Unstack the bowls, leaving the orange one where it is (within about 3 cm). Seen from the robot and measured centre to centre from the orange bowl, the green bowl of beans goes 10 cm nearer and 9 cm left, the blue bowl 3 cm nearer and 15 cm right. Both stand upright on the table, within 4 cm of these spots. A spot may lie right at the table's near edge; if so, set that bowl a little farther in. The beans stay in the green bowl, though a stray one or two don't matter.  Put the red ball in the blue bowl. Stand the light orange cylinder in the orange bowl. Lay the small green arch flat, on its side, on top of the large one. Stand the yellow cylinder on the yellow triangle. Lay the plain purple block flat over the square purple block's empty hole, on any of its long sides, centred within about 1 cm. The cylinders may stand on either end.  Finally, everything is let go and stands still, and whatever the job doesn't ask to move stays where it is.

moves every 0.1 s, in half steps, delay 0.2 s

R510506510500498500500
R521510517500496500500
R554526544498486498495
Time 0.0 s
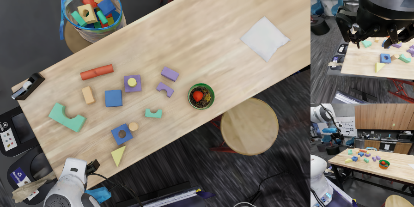C584 R438763214493599514417502445088e515688109

R581538571498478496495
R614554600498466494485
R633566617498456494489
R641572625496446492478
R643574627496440490487
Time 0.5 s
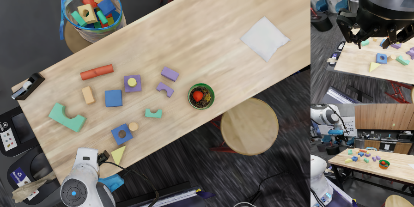C584 R452770224493599511425502434072e515686114

R641574629494436490477
R639570633494434488487
R639570637496434488487
R640572641495434486494
R633588633495440486500
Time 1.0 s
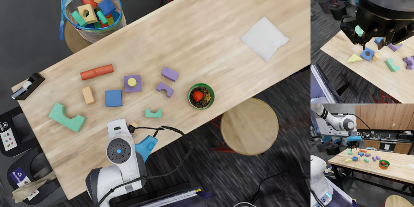C584 R479784245494600504455501410049e512682132

R627600627495444486500
R598608604496454490500
R569612583496464492500
R538590559498478496500
R518566541500486498500
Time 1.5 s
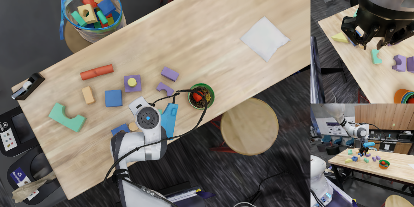C584 R501802262499600500486500401046e505683154

R507532528502492500500
R505508522
R503494518
R501490516
R501490514
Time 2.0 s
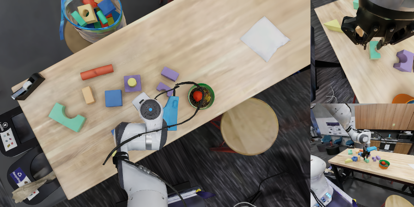C584 R503812266502600499492499400046e501685165

R500492512
R502492510
R502496506
R502498504
hold
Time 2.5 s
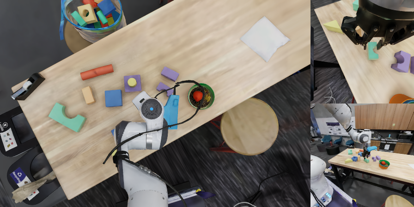C584 R503810267500600500492500400046e501685165

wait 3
R500508500
R500516500
R502532500500498500500
R502548500
R502550498
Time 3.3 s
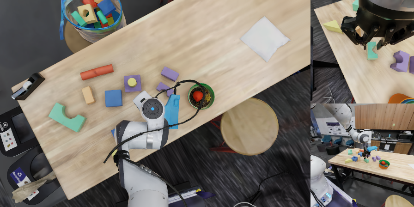C584 R503811268500600501493501400046e500686166

R502548496
R500538494
R500528494
R500518494
R500510494
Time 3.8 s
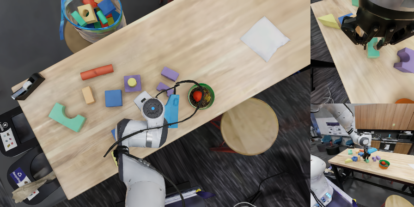C584 R504818268500600500493500400046e499687170

R500506492
R498504492
R498504492500498500460
R498502492500498500460
R498502494500498500460
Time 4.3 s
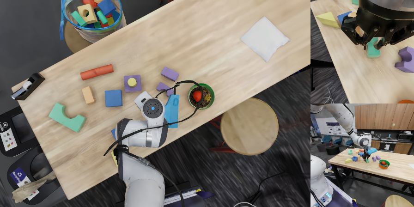C584 R504820268500600500494500400039e498688171

R500498496500500500466
R500496498500500500475
R500496498500500500484
R500484498500500500485
R500472498500500500485
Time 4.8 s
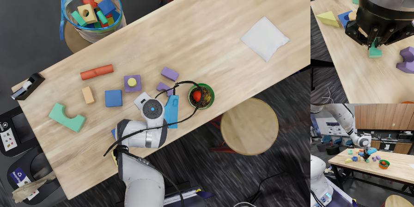C584 R504820268500600500494500400015e499687170

R498434498
R498402496
R474374491496504500490
R451358488496510498490
R405374482496516498490
R369398479496518496490
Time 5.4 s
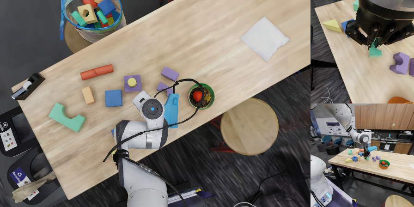C584 R501806269498600502494502400015e501685163

R341436476496522496490
R329464477494524494490
R329482479494526492490
R333490480494528492490
R333494486494530492490
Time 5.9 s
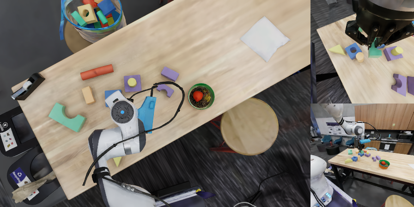C584 R471793264496600502484502401015e500683156

R334496490494530492490
R332498495494530492490
R328500497494530492490
R324504497492530492490
R322508499492528492490
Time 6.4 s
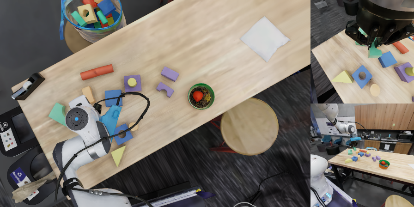C584 R438791260497600503470502405015e492684159

R330528501494526492490
R336548500494524492490
R374572503494520492490
R408586508494518492490
R449578514496514492490
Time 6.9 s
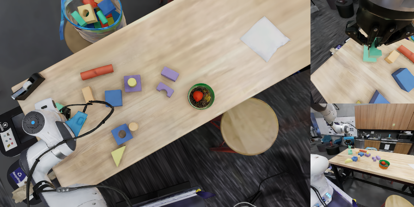C584 R405796256498600501458500409015e480690167

R471562519498512494490
R483538517500508496490
R488518512500508496490
R490506510502506498490
R490502510502506498490
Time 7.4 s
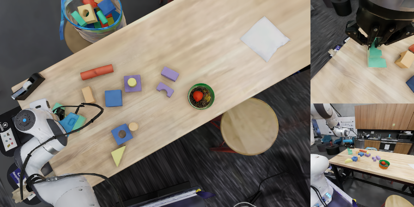C584 R401805257499600499455499411015e474694173

R492504508500506498490
R492504506500506496490
R494506506500504496490
R496506504
R500506502
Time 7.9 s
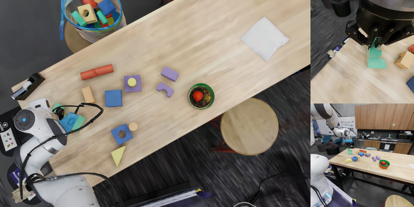C584 R400805258498600500454499411015e474694173

R502504500
R504500500
R506496500
R506496500
R504496498
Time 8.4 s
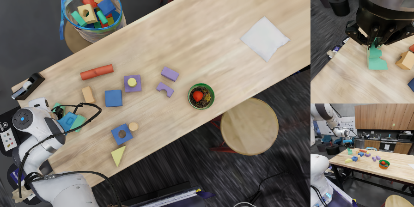C584 R400806258500600500453500412015e472695174

R504498498
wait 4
R502506496
R504512496
R504520496
R504526496
R502530498
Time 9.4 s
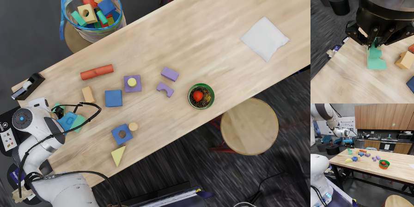C584 R400806258501600500453500412015e472696174

R500530500
R498524502
R496518504
R496512506
R496510506
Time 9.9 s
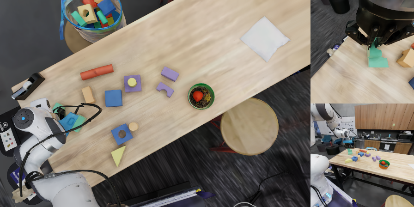C584 R401809257502600498453499412015e472696175

R498510504
R498508502
R500504502
hold
hold
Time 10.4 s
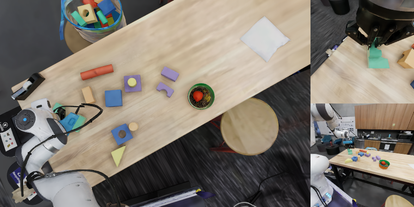C584 R401810258501600500453500412015e472696175

hold
R500498500500502500528
R500498500500502500528
R500498500500502500527
R500498500500500500519
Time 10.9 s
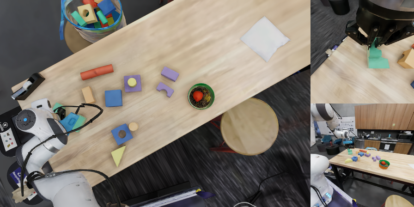C584 R401810258500600500453500412024e472696175

R500484500500500500510
R500470500
R504442502
R510416504
R549414520498506498500
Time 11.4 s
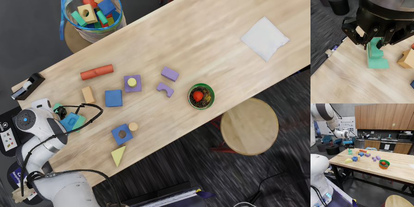C584 R400809259500600501453501412043e473695174

R583420537496510498500
R626444561496520498508
R653464576496526498508
R665484580494530498514
R665494576494532498507
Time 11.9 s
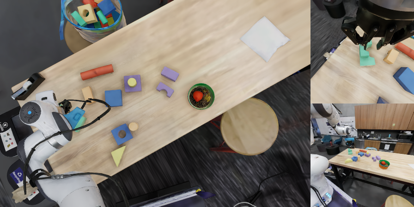C584 R415796269500600503443502418051e478693173

R659500570492534500511
R653500570492536502506
R649502572492536504508
R645502578492536504500
R639506583492534504500
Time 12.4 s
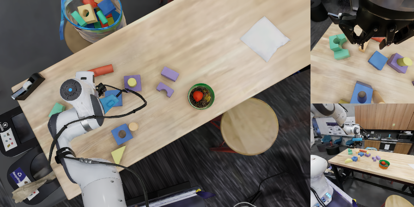C584 R448796286502600503425503434065e485693177

R631510587494530504500
R609520578494522504500
R589526569494514504500
R552530548492506504500
R523530531492500504500
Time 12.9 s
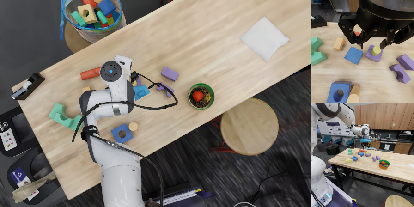C584 R477798300502600503413503452067e489696184

R499520518492498504500
R488510508494496504500
R486500505494494504500
R486496503494496504500
R486494503494496504500
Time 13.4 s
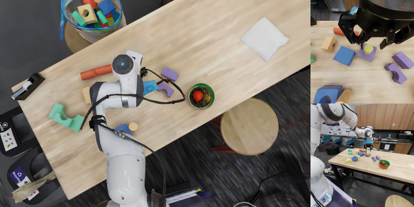C584 R481803304502600502411503454067e490700189

R486496501494496504500
R490498502496496504500
R494500502
hold
hold
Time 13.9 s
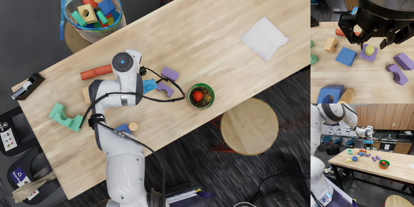C584 R479802304500600500412500452067e489700190

hold
hold
hold
hold
hold
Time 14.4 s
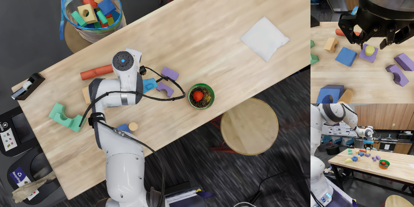C584 R479802305500600500412500452067e489701191

hold
R500506496
R500514494
R500532494
R500548494
R500554496
R498552500
R498542502
R496530502
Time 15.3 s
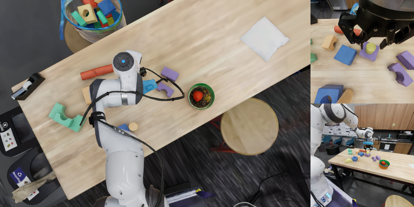C584 R480808304500600497412499452067e489702192

R496518502
R496510502
R496508502506498502500
R498506502
R498506498
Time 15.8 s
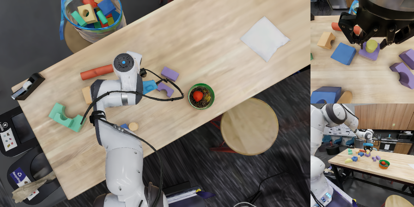C584 R480811304501600498412500452067e488704193

R498504496
R498498496
R500494496
R502492496
R502492496
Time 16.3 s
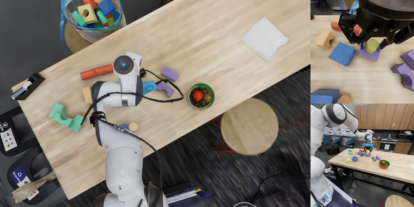C584 R479813304500600500413500452067e488703193

R502496498
hold
hold
hold
hold
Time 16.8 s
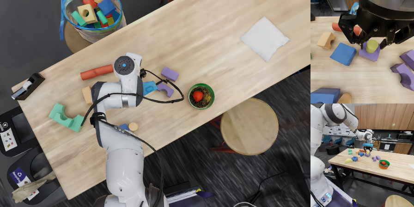C584 R479812304500600500412500452067e488703192

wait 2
R502500502500500498460
R502500502500500498460
R502500502500500498460
R502500502500500498460
R502500502500500498460
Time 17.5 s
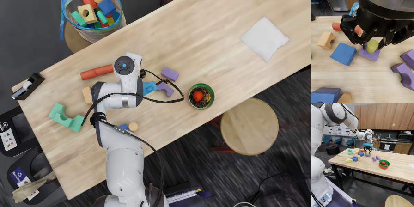C584 R479812304500600500412500452045e489703192

R502500502500500498464
R502488502500500498468
R500476502500500498468
R500458502500500498468
R502442500
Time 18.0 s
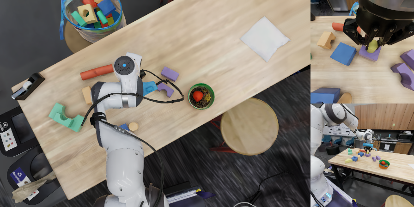C584 R479811304500600500413500452032e489702192

R502422496
R502408494
R499396476
R496392456
R486408406
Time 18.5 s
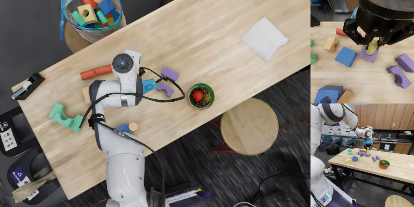C584 R479800305499600502413500450032e490699187

R475428359496504498490
R467458315496504498490
R464480285496504498490
R463494275
R465502275
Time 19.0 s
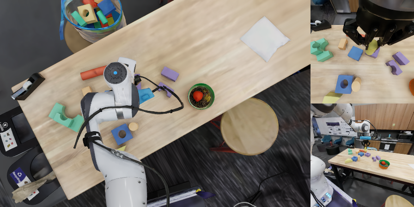C584 R473787282501600499413500450032e495688169

R467506279504504502490
R468506283504506502490
R470512289506506502490
R472516297506506502490
R477530329508504502490
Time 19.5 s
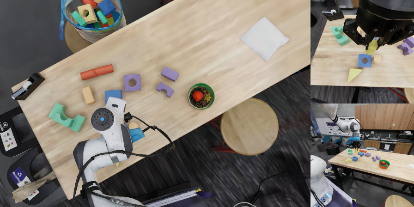C584 R466788248501600497413499450032e504682145

R485542358508504502490
R493544410508506502490
R498542448506506502490
R501526478504506502490
R500512494504506502490
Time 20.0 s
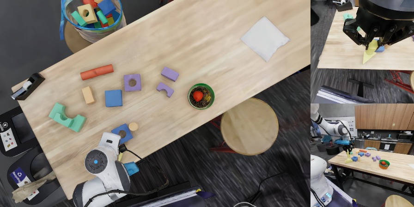C584 R463796223501600499413500450032e512682127

hold
R496496502
R498496502
R498496502
R498496500
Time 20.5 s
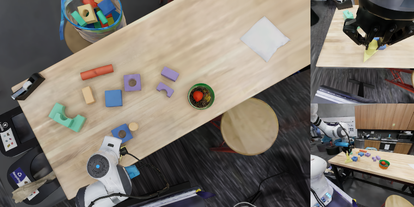C584 R463798222500600499413500451032e512683125

hold
hold
hold
hold
hold
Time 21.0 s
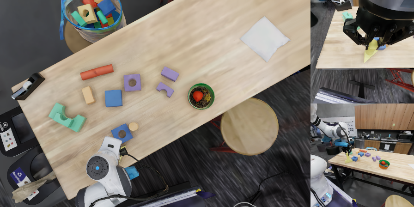C584 R462797222500600500412500452032e513683125

hold
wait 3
R498506500
R498512498
R498520498
R498524498
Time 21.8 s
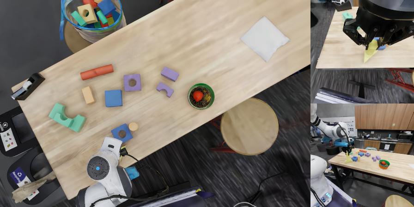C584 R462797222500600501412500452032e513683125

R498524500
R498524502
R498518504
R498512504
R498508504
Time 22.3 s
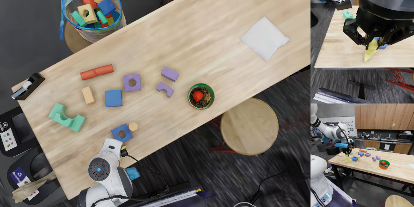C584 R462800221499600501412500452032e513683125

R498506504
R498506504
R498506504
R498506504
R498504504
R498502504
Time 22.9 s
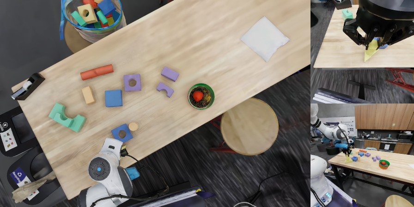C584 R462801221500600501412500452032e512682126

R498498504
R498496504
R498496504
R498496502
hold
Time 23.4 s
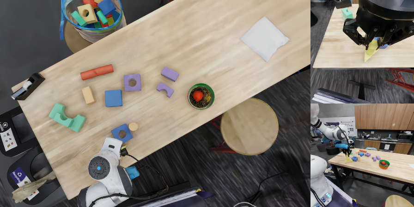C584 R462802222500600501412500452032e512682127

hold
hold
hold
R500500498498500498527
R500500498498500498527
R500498498498500498527
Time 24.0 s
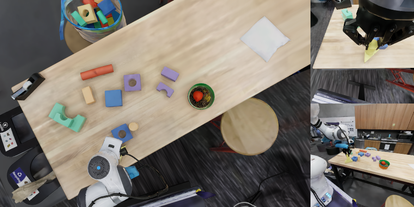C584 R462801222500600501412500452032e512682127

R502498498498500498519
R502484496498500498511
R502472498
R502440498
R502412498
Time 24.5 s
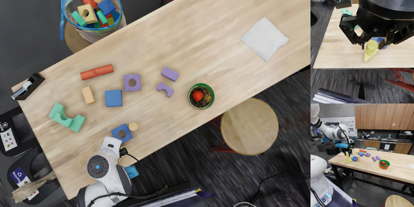C584 R462800222501600499412500452059e512682127

R517408517502498502500
R529416537504496502500
R559450576502490502500
R586482611500482502500
R605512638498474502500
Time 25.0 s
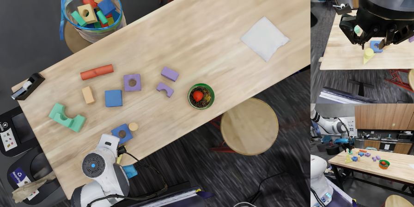C584 R463787227501600501412501452059e513683127

R612534658496470500500
R609546670498466498500
R605552678500462498500
R603554682502460498500
R601552682502458500500
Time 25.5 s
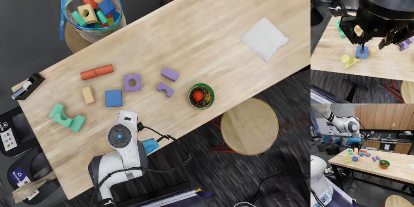C584 R483789251500600499421500439059e508682142

R599550682502460502505
R601550684502460502505
R601550686502460502500
R603550686502462502500
R603552680500464502500
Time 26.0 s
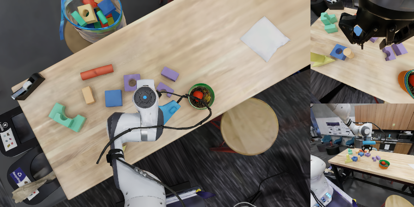C584 R502797280501600500437500423064e500688169

R601552672500468502500
R586554651500474502500
R571554633500478502500
R548548596500484504500
R529538569500488504500
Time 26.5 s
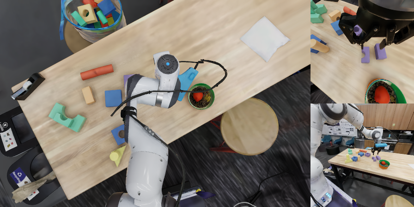C584 R519806307502600500450501413064e498702193

R516520543502492504500
R507504528502494506500
R503494516502494506500
R504490510502494506500
R506492508502496506500
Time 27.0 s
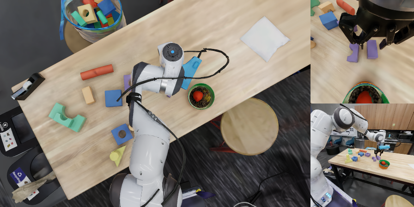C584 R522812315503600499453500412064e499712202

R508494508502496506500
R506496506502496506500
R504500504
hold
hold
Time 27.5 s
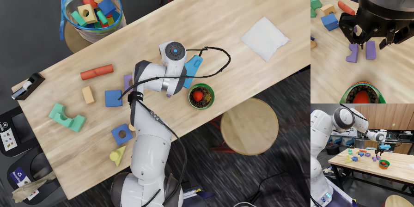C584 R523811316500600500455500411064e500712203

hold
hold
hold
hold
hold
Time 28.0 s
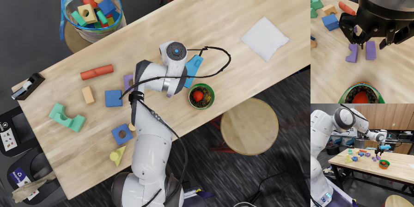C584 R523811316500600500455500411064e500712203

R502506500
R502512500
R502528500
R502544500500502498500
R502546502
R502544506
R502534506
R500524506
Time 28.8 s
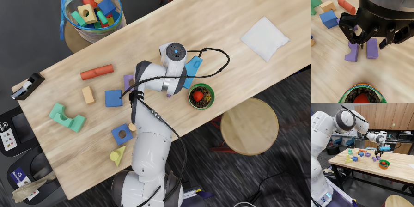C584 R523817315500600498455498411064e500714204

R500512506
R500506506506502500500
R500502506506502500500
R500502504
hold
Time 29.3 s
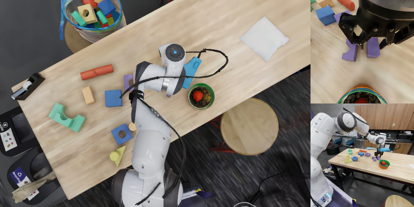C584 R523820315500600498455498411064e500716205

hold
hold
R500502496
R500500494
R500496496
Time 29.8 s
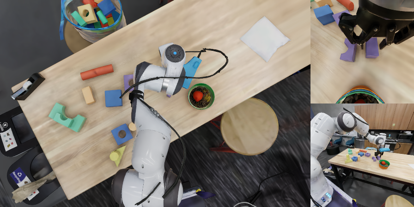C584 R523821316501600500455500411064e500716205

R498494496
R498492496
R498494496
R498494496
R500496496
hold
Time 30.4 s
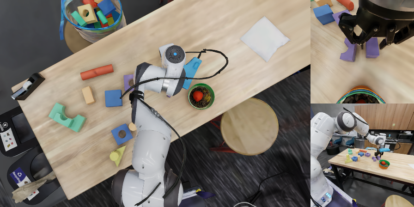C584 R523821316500600500454500411064e500715205

hold
hold
hold
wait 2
R500502502500500500460
R500500502500500500460
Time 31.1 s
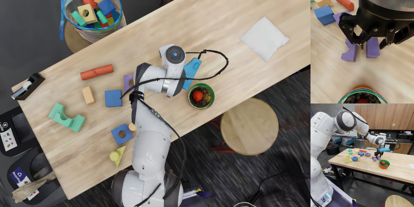C584 R523820315500600500454500411064e500715205

R500500502500500500460
R502500502500500500460
R502500502500500500460
R500500502500500500466
R500486502500500500467
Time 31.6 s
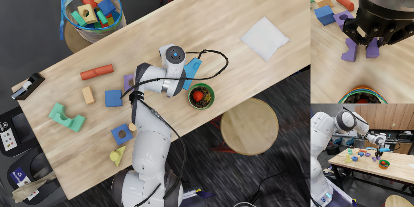C584 R523820315500600500454500411033e500714204

R500470502500500500467
R496432500500502500490
R492398496498506500490
R453384484496532500490
R417384473496554498490
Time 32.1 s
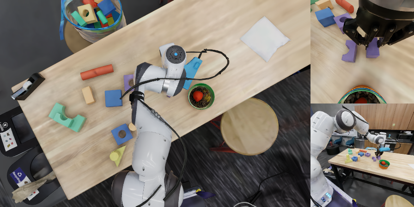C584 R522815316499600502453501412033e499712202

R376414461496582498490
R352444452494598496490
R344478440492608496490
R345496436492612496490
R374520441494596494490
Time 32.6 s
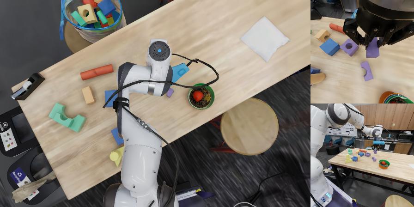C584 R499798313497600502416499445033e493705196

R398534450496578494490
R445542466498550494490
R481542481500530494490
R508528490502514494490
R516514497502508494490
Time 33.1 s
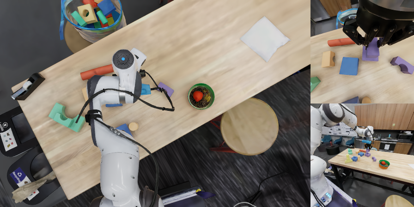C584 R477804305498600499401498488033e485702191

R514506501502504496490
R510502502
R508500502
R508502502
R506502500
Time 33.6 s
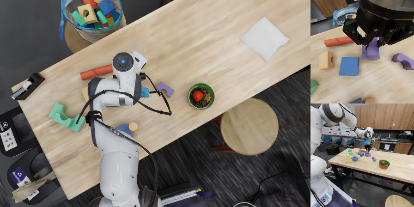C584 R478805305498600500400498492033e485702191

hold
hold
hold
hold
hold
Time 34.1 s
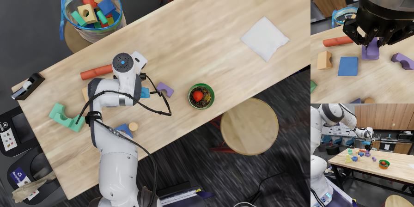C584 R479806305499600500400499492033e484702191

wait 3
R500506500
R500512500500498498490
R500520498
R498526500
R498526500
R498524502
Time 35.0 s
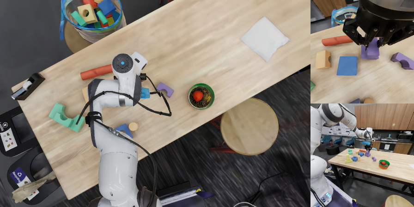C584 R479807304500600500400500491033e484702191

R496518504
R496512504
R494506504
R494504504
R494504504
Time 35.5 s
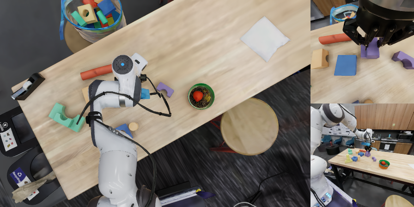C584 R479810304501600500400501492033e483703191

R494504504
R496504504
R496504504
R498502504
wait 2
R502498504
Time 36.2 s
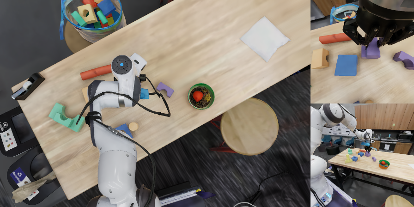C584 R479810304501600500400501491033e483703191

R500498504
hold
hold
hold
hold
hold
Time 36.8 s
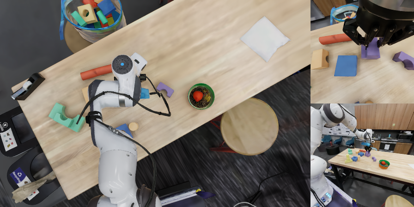C584 R479810305501600501400501491033e484703192

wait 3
R500500498498498502528
R500500498498498502528
R500500498498500502528
R500498498498500500521
R498486496498500500512
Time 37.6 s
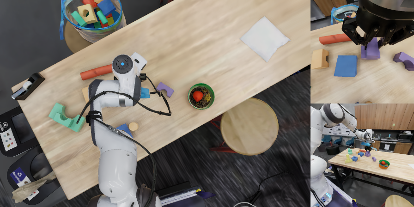C584 R479810305500600501400500490053e484704192

R498476496
R502444496
R508418494
R543404484500506502500
R579400473500510502500
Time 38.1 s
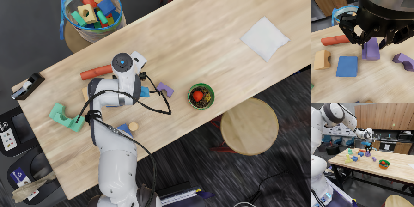C584 R478804306499600500400499490061e486702191

R627420459500516504490
R658442446500518506490
R674472435500522510481
R675490427500524512489
R667500425501526516481
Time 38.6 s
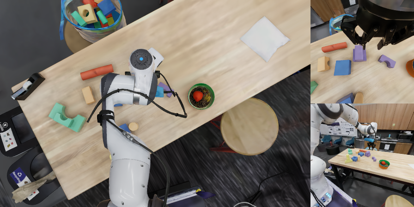C584 R500792304496600501400496500049e492698187

R659502430503528518491
R656502436505528518486
R656502438505530518494
R656502440505528518494
R656504440505528516500
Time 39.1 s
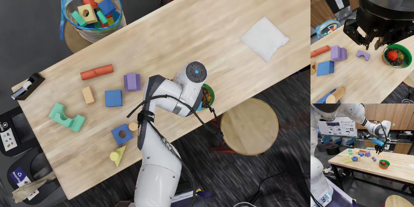C584 R534792295487599503402487517025e503695184

R648512444503524514500
R644520448502522512500
R617538459500516510500
R595550472498512508500
R557552486498508504500
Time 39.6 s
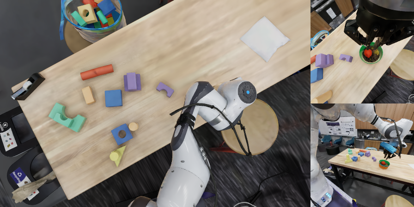C584 R563794285479597509408477532024e512695184

R532548497
R512530502
R504514506
R504504506
R504500504
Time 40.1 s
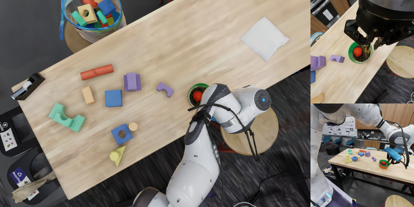C584 R570802283476597509410475534024e515698188

R506500502
R504502500
R504502500
R504502500
R504502500
R504502500
R504502498
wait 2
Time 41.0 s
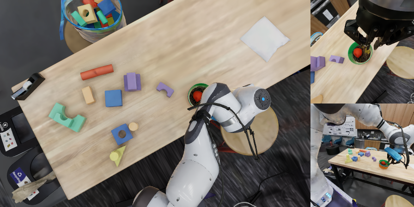C584 R571801283477597509409475534024e515699188

hold
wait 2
R498510498
R498520498
R498530498
R498538498
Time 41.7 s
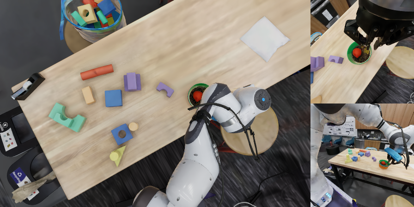C584 R571802283477597509410476535024e515699188

R498536500
R496530502
R496518504
R496508504
R496502504
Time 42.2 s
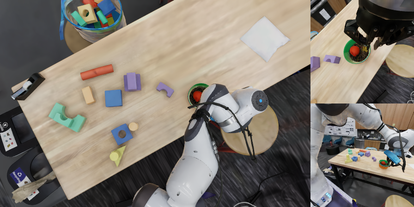C584 R572808282478597509410476537024e515700190

R496498504
R496498502
R496498502
hold
hold
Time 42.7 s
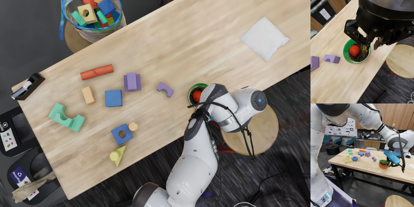C584 R571809283478597509410476536024e515701190

hold
hold
hold
hold
hold
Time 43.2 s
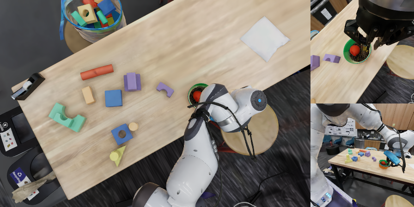C584 R571809283478597509409476535024e515701190

hold
hold
hold
hold
hold
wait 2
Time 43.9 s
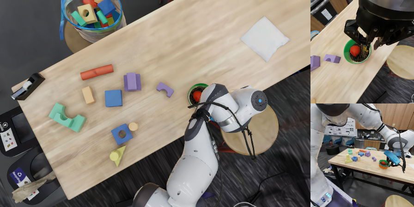C584 R571808283477597509409476535024e515701190

R500502498498500500476
R500502498498500500476
R500502498498500500479
R500502498498500500488
hold
hold
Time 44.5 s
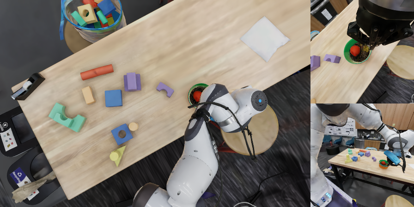C584 R571808283477597509409476535002e515701190

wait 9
R500492498
R500482498
R500454498
R502426500
R496400492
R491382480
R470396445
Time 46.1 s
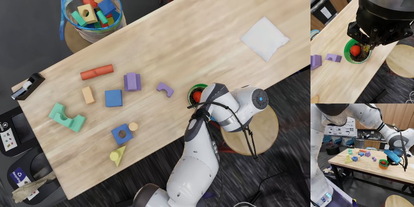C584 R571804282477597507409476535002e515699187

R451416412
R429450383
R413472365
R415498375508502502498
R422514389510502502498
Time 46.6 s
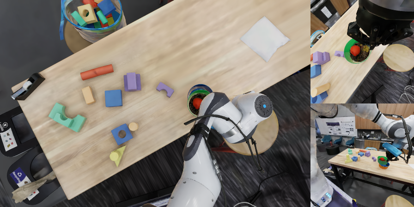C584 R566791268478597504409478535002e514690174

R443546426512502500498
R460574458512502500498
R477588483510502498498
R488592500510500498498
R494574512510500500498
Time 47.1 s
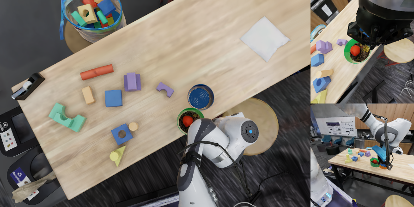C584 R557799253477597505410477536002e513684159

R501558518510500498498
R505540520510500498498
R503528520510498498498
R503514520510498498498
R503506520510498498498
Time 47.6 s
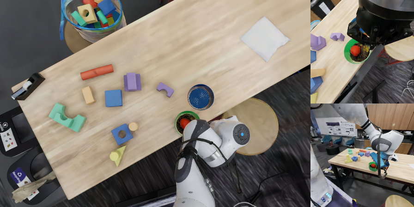C584 R556810252477597505410477536002e512685163

R503502520510500498498
R503500520510500498498
R503500520510500498498
R503500518510500500498
R501500514508500500498
R500502506
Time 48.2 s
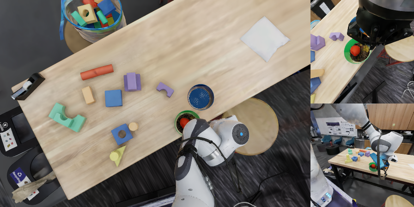C584 R556811253477597507410476536002e512686165

hold
hold
hold
hold
hold
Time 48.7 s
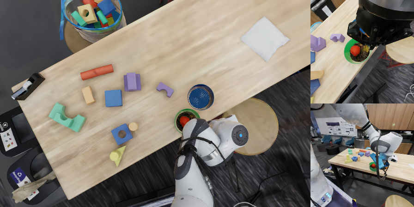C584 R556811254477597509410476535002e512686165

hold
hold
R500498500500500500522
R500498500500500500522
R500498500500500500520
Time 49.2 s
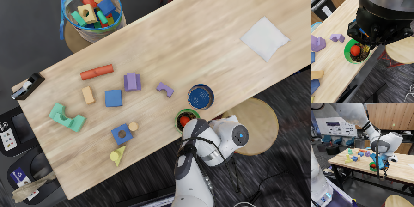C584 R556811254477597509410476535004e512686165

R500498500500500500511
R500484500
R500472502
R513450524500510500500
R524430543500520500500
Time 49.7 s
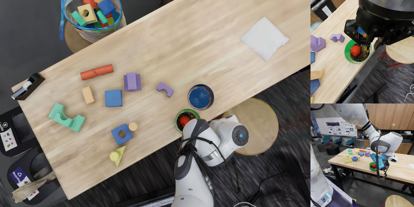C584 R556811254477597509410476535024e512686165

R543432578496538500500
R556442606494554502500
R558472610492552502500
R558506608490546502500
R545534576488530502500
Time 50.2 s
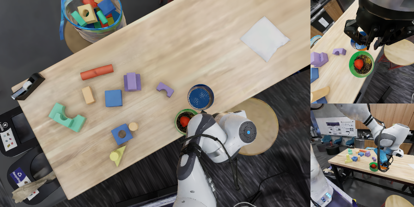C584 R562798268480596519419473552024e512687167

R534548549488518502500
R521540525488510502500
R513526514490508502500
R506512508492506504500
R502504506494504504500
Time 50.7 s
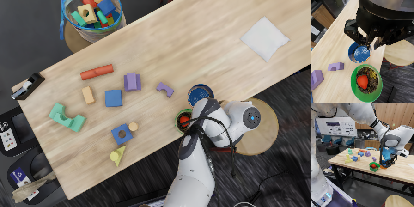C584 R568803277483597518425476562024e512692178

R500502502494504504500
R500504502494504504500
R500506502494504504500
R502506502
R502506502
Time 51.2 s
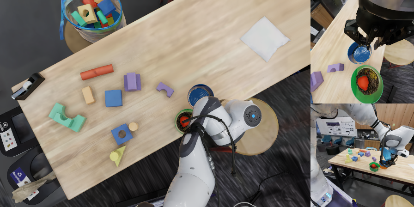C584 R568803278482597517427475563024e512693179

hold
hold
hold
R500496498
R500496496
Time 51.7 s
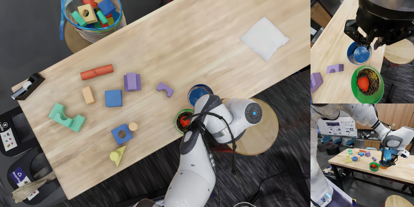C584 R568804278482597516427476564024e513694181

R500498496
R498506496
R498516496
R498528496
R498538496
R498540496
R498536500
R500526502506498498500
R502516504506498498500
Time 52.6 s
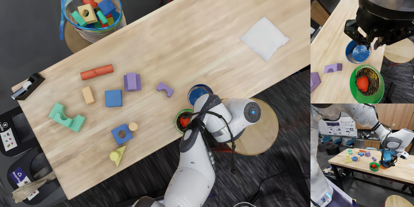C584 R568808277481597514428477565024e513695182

R504510504508498498500
R504508502508498498500
R504508502508498498500
R502508502508496496500
R500508500506498498500
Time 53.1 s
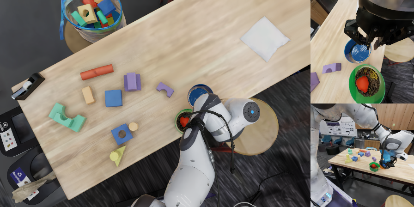C584 R568809278481597514428476565024e513695183

R498504500
hold
R498496498
R498496498
R498496498
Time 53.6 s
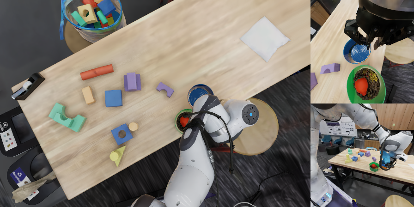C584 R569811278482597516427476564024e513695183

R496494498
R498494498
R498496498
hold
hold
hold
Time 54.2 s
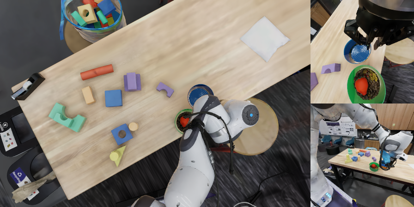C584 R568810278482597517427475564024e513695183

hold
hold
R500500502498500500476
R500500502498500500476
R500500502498500500479
R500500500498500500488
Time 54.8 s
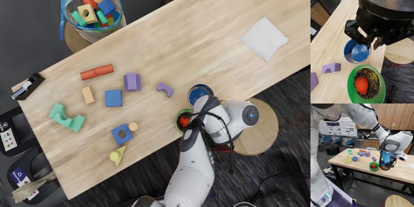C584 R568810278482597517427475564012e513695183

hold
hold
hold
hold
hold
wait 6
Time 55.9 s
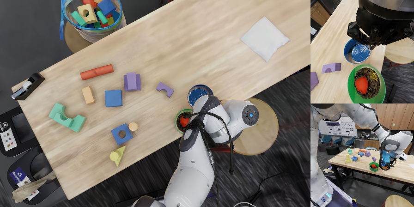C584 R568810278481597516427475564002e513695183

hold
hold
hold
hold
hold
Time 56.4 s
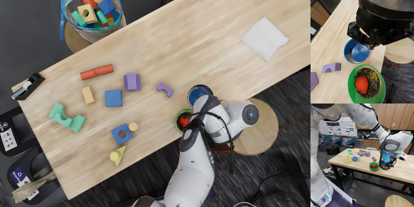C584 R568810278482597516427476564002e513695183

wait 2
R502492502
R500484502
R500460500
R498440500
R510414502
R522396501
R556406504
R588426507
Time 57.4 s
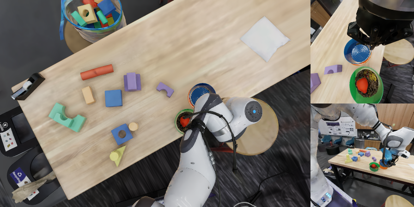C584 R572799279483597515427477564002e514695182

R615460512
R633490517
R637522527
R636540537502494502498
R610566540504492502498
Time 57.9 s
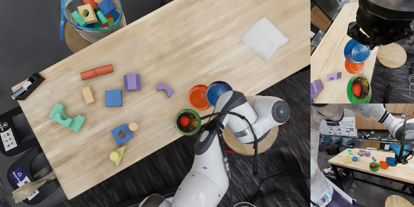C584 R590790278483597515429477566002e519698185

R588582541504492502498
R551588536506492504498
R525582531506494504498
R511562526508494504498
R507540524510496502498
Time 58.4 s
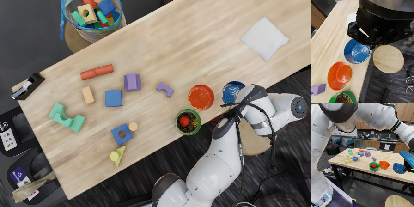C584 R605805280483598512428479566002e528709195

R507524524512496500498
R509516522512496500498
R509508520514496499498
R509506518514498501498
R509504518512498502498
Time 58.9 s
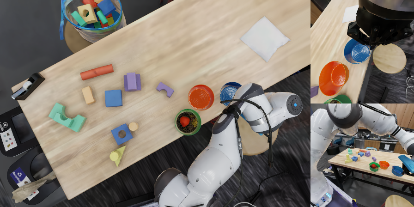C584 R605811281482598511427480566002e530713198

R509502516512498502498
R507502518512498500498
R507502518512498500498
R507502514510498500498
R504502506506498502498
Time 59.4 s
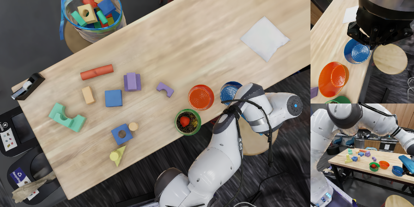C584 R606811283482597514427477565002e530713197

hold
hold
hold
hold
hold
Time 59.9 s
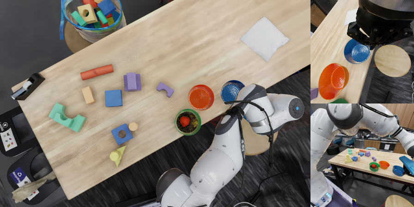C584 R606811283481597516427475564002e531714197

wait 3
R500498500500500498522
R500498500500500498522
R498498500500500498520
R498498498500500500511
R496486498
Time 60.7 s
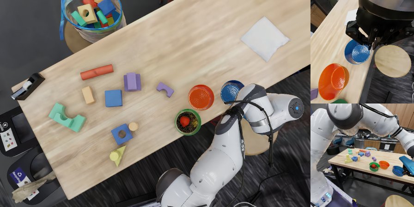C584 R606811284482597517427475564021e531713197

R496472496
R469446487496510500500
R441424476494522498500
R390424454488544498516
R345432434484560497516
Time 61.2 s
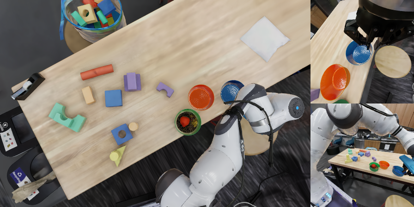C584 R605807285483597517428476565024e527710195

R313456419480576497528
R298476408480586499519
R345492418486564501512
R355500418488564500511
R405502430492548500508
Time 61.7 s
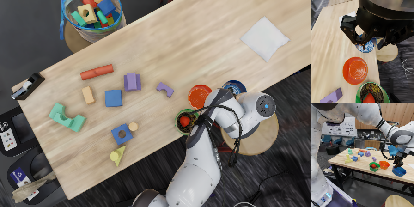C584 R578798278494599511461487591054e513695183

R395500428488558498506
R416496441492546500500
R390502438490554498500
R367506433490560496500
R367522435490556496500
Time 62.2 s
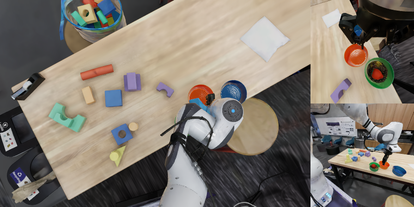C584 R560799270498600505491494599062e508687170

R376534441494546498500
R416538453496530500500
R457536464498520500500
R485522475500512500500
R497510482500508498500
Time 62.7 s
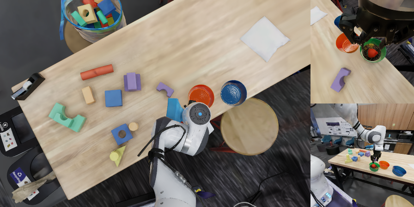C584 R540805262500600500516500599062e508684162

R500500488
R500498490
R500496490
R500496490
R500496490
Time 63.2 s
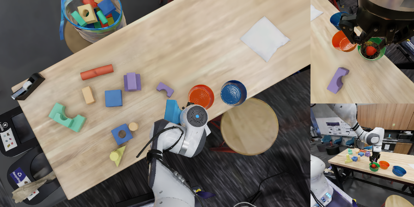C584 R539807261500600500518500598062e508684161

R498496492
R496498494
R498498496
hold
hold
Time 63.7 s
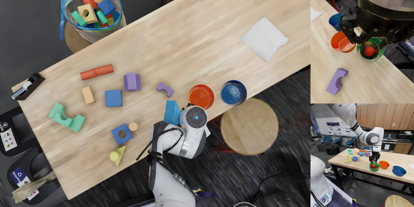C584 R539806260501600500519500598062e508684160

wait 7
R502512502
R502522502
R502544502
R500564502
R500568504
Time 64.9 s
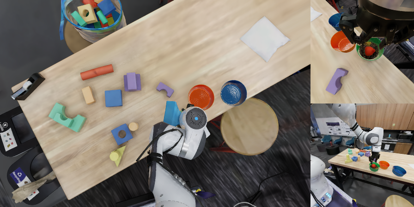C584 R539807260501600501519499598062e508684161

R500566504
R502552506
R504538506
R504524506
R504514506
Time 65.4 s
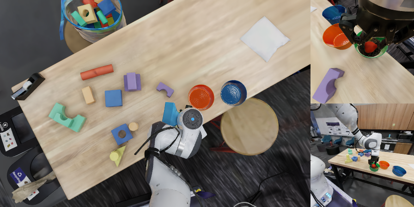C584 R539817259502600500520500598062e506686166

R504506506500498506500
R504504506500498506500
R504504506
R504504506
R502502506
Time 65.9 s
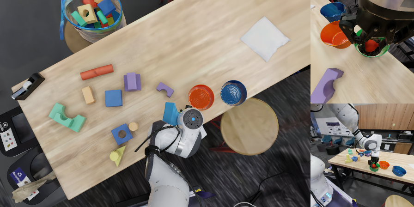C584 R539819259500600500520500598062e505686168

R502502506
R500500504
hold
hold
hold
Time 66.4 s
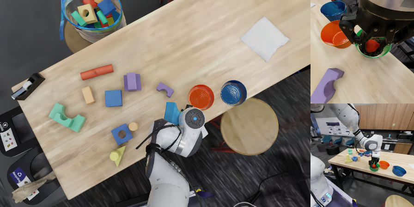C584 R539819260500600500519500598062e505687169

hold
R498498496
R498498496
hold
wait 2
R500498500502500500460
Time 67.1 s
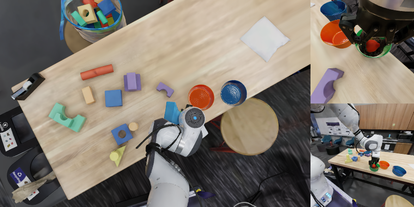C584 R539819260500600500519500598062e505687169

R500498500502500500460
R500498500502500500460
R500498498500500500460
R500502496500500500460
R500502496500500500460
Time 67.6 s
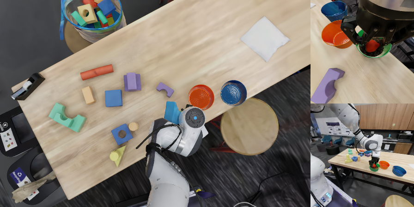C584 R539819261500600500519500598050e505687169

R500488496500500500460
R500474496
R508442502500498500490
R520410507500496500490
R561394532500486498490
R600394552500478498490
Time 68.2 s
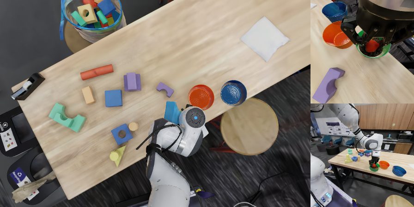C584 R540815261499600500518500598050e506686168

R637416573500466498490
R660442588498456496490
R670472601498452496490
R672492611496448494490
R669512618494450492490
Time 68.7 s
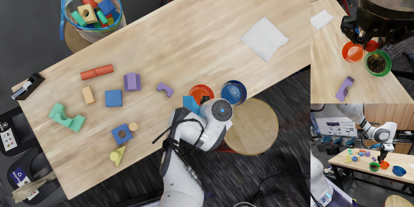C584 R562797271497600503499497600050e510689172

R663522620492452492490
R638540609492460494490
R618552596494468496490
R579556573496480496490
R546554552496488498490
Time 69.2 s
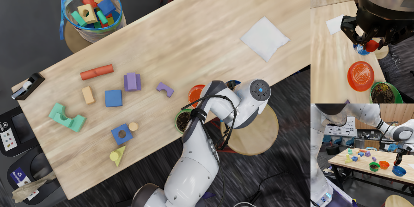C584 R590798286499600502473498596050e516702192

R519536537496492498490
R505518528498494498490
R501504522
R501500516
R502500512
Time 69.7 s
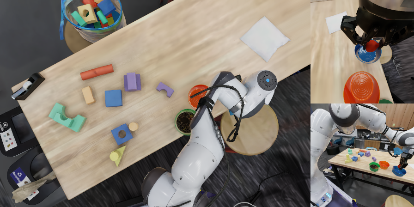C584 R595804291500600500469500595050e521712200

R502504510
R502506510
R502506508
R500506506
R500504502
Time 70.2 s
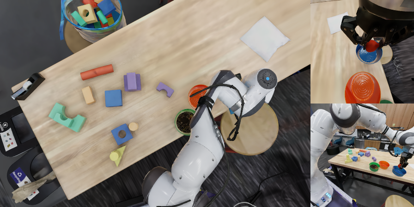C584 R595804292500600500468500595050e521713200

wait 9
R498504498
R496512498
R496534498
R498554498
R502570498
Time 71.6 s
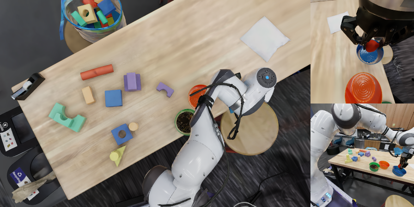C584 R595805293500600500467500595050e522714201

R506578502
R508570504
R510558504
R510540504
R508530504
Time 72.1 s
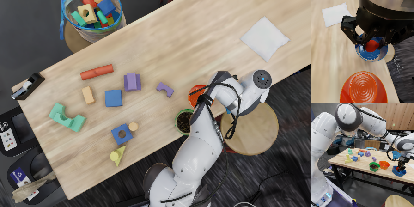C584 R594816292498600499467501595050e522717203

R508518504
R508514504
R508510504
R508510504
R508510502
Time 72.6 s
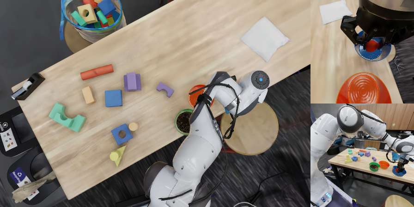C584 R594819292498600499467501595050e522718204

R508510504
R506510502
R502508500
hold
hold
hold
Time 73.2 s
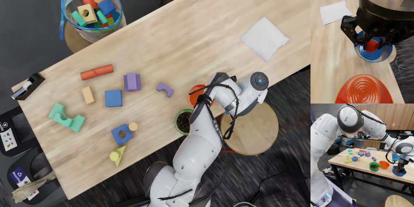C584 R595820293500600500468500595050e522718204

hold
R498498500500500500514
R498498500500500500512
R498498500500500500512
R498498500500500500507
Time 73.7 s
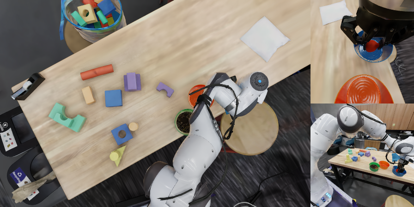C584 R595820293500600500468500595055e522718204

R498484500
R498470498
R482434493
R465398487
R421382467498496500500
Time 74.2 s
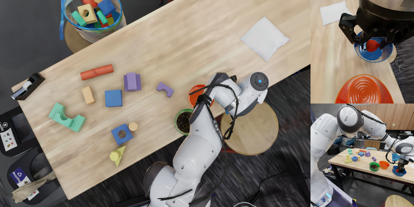C584 R595819293500600501467499595062e521716202

R380378445494496502500
R339402424492496502500
R316426409492498502500
R308450399492498502500
R310466399496498500500
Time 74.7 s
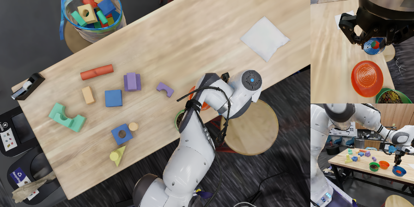C584 R576800291500600502462498593062e513703192

R316472401498498500500
R320472403500496500500
R322470405500496500500
R322466409502496498500
R324464413502496498500
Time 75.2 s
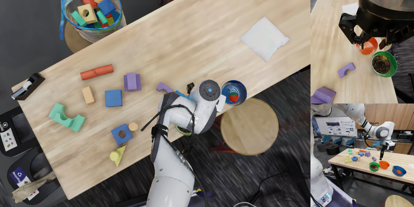C584 R540796278499600499458500591062e505689172

R329464415
R333468418504498498500
R337470420504498496500
R345490426
R351508430502500496500
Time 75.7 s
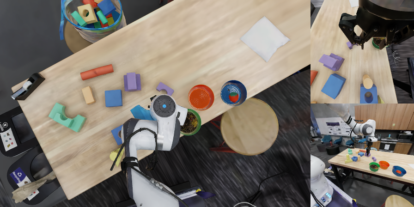C584 R501791263498600499452500588062e505682154

R390538446
R424562461502504496500
R467562479502506496500
R494554492502506496500
R508532502502506496500
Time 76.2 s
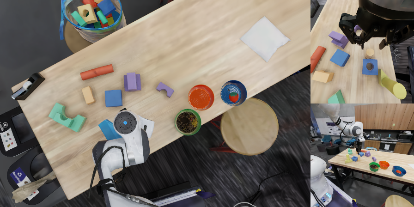C584 R480798254498600500449499586062e505682148

R510514508500508496500
R508502510500508496500
R508498510500508496500
R508498510500506496500
R508498510500506496500
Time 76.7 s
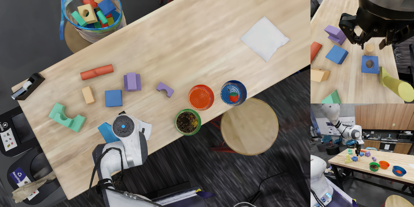C584 R480802253499600500449500586062e504682150

R508498510500506496500
R508498510
R508498510
R506500506
R504500504
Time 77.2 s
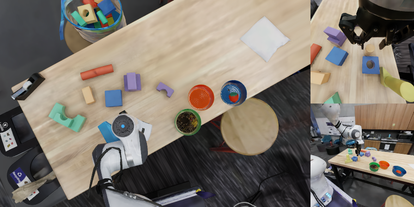C584 R480802254500600500452500588062e504682150

hold
hold
R500498496
R500498494
R500498494
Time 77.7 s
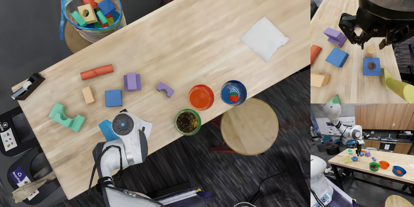C584 R481802255500600500452500588062e503682151

R500498496
R500498496
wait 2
R500506498
R500512500
R500532500
R500550500
R500558500
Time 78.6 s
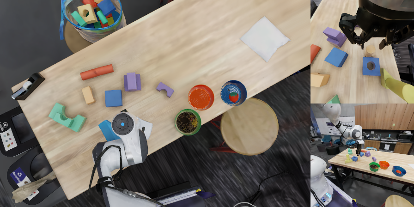C584 R481802254501600499452501588062e503682152

R498558502
R496548504504498504500
R494538504506498504500
R494526504506498506500
R494518502504498506500
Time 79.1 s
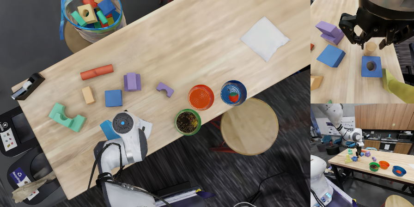C584 R482810254502600498452503588062e501683155

R494514502504498506500
R494512502504498506500
R494510502504498506460
R494510502504498506460
R494510500504498506460
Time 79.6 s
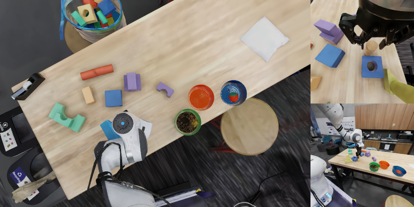C584 R482811254502600499452502588060e501683156

R496508500502500504460
R498504500502500502460
R500500498500500500468
R498486498500500500468
R498472500500500500468
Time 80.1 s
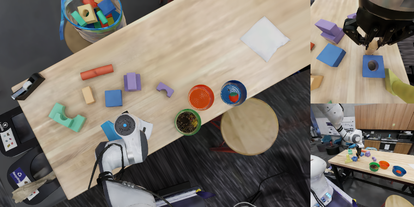C584 R481812254500600500452500588032e501683155

R512444506
R524418509
R573408527
R618408541
R658424556
R681440565
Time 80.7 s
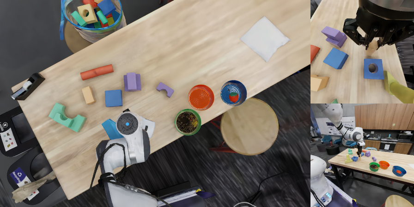C584 R490802260498600502452497587032e504682154

R683454569494500496490
R679466575494500496490
R675474581492500496490
R675478585492500496490
R673482585490500496490
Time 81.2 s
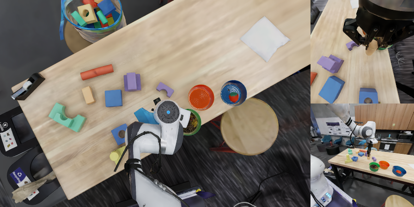C584 R524794271498600504452495588032e506684160

R671484585490498496490
R649494578490498496490
R629504571492498496490
R588516553492500498490
R555522536492500498490
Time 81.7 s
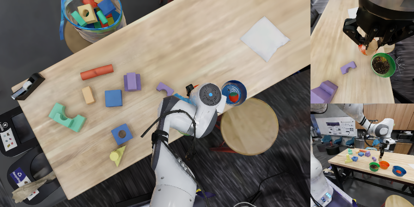C584 R551792283499600504452496588032e507689174

R527514521492500500490
R510504512492500500490
R504494506492500500490
R502490502494500502490
R502488500494500502490
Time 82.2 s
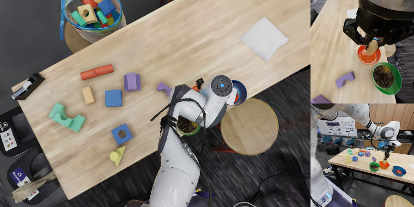C584 R558796288501600503451498587032e507694182

R502490500494500502490
R502492500
hold
hold
hold
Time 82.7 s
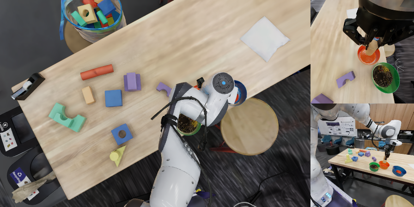C584 R558794287500600501452499587032e508694183

hold
hold
hold
hold
hold
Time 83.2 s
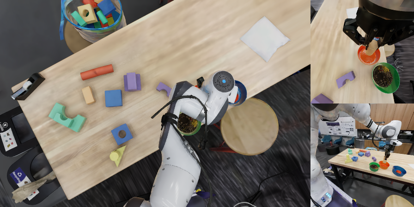C584 R558795288500600500451500587032e508695184

R500510498
R500520498
R500548498
R500574498
R500584500
R500584504
R500564504
R498544504
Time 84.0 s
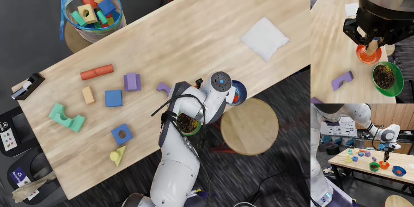C584 R558805287500600498451502587032e508697187

R498524504506500500490
R498512504506500502490
R498506504508500502490
R498504504508500502490
R498504504506500500490
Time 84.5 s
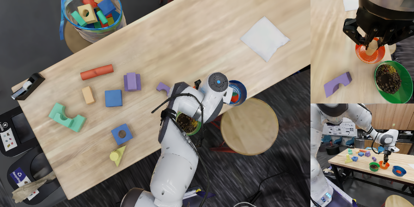C584 R558810287500600497451503587032e508699190

R496504502506500500490
R496504500
R496504498
R496500496
R496496496
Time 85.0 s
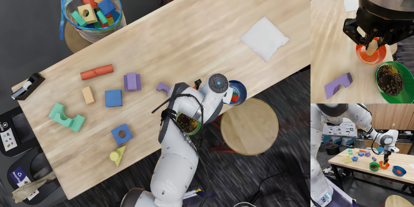C584 R558811288500600499451501587032e508699190

R496494496
R496494496
R496496498
R498496498
R500498500
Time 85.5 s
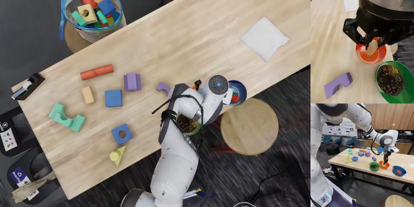C584 R558810288500600500451500587032e508699189

hold
R502500500500500500527
R502500500500500500527
R502500500500500500527
R502500500500500500519
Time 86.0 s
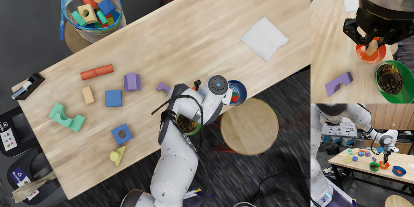C584 R557810288500600500451500587040e508698189

R502486500500500500511
R502472500
R502434500500500500508
R502398498498500500508
R500376496496500500527
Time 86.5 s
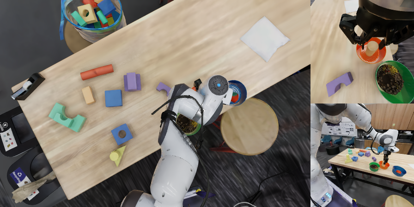C584 R558808288500600502451499587061e508697187

R502368494496500498521
R502394492494502498519
R504424492492504496510
R504460494492506496500
R506484496492506494500
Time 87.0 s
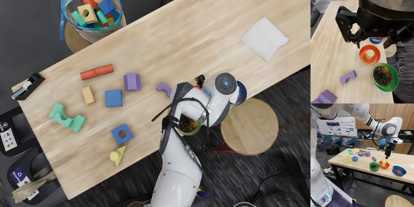C584 R557787288498600504449496586088e508693181

R506496496492506494500
R506500496492506494500
R508500496492504496500
R508500496492504496500
R508498498492504496500
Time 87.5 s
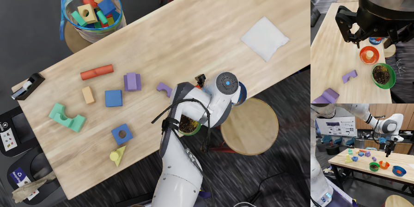C584 R557785288498600503450496586088e508692179

R506498504494504496500
R504500506
R504502508
R502504504
R502502502
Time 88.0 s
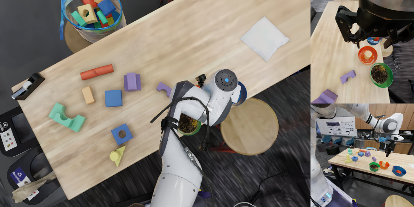C584 R557785287500600500452500588088e508693180

hold
hold
hold
hold
hold
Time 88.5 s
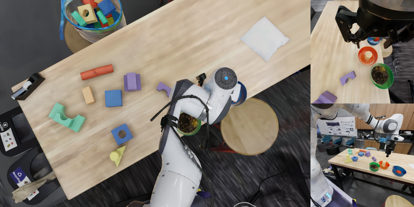C584 R558785288500600499452501588088e508693181

hold
hold
hold
hold
hold
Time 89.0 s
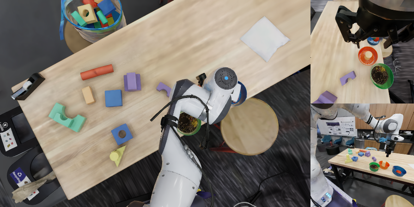C584 R558785288500600499452501588088e508693181

hold
hold
hold
hold
hold
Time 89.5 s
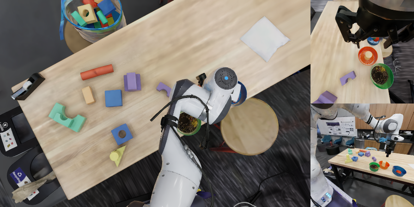C584 R558785288500600499452501588088e508693181

done
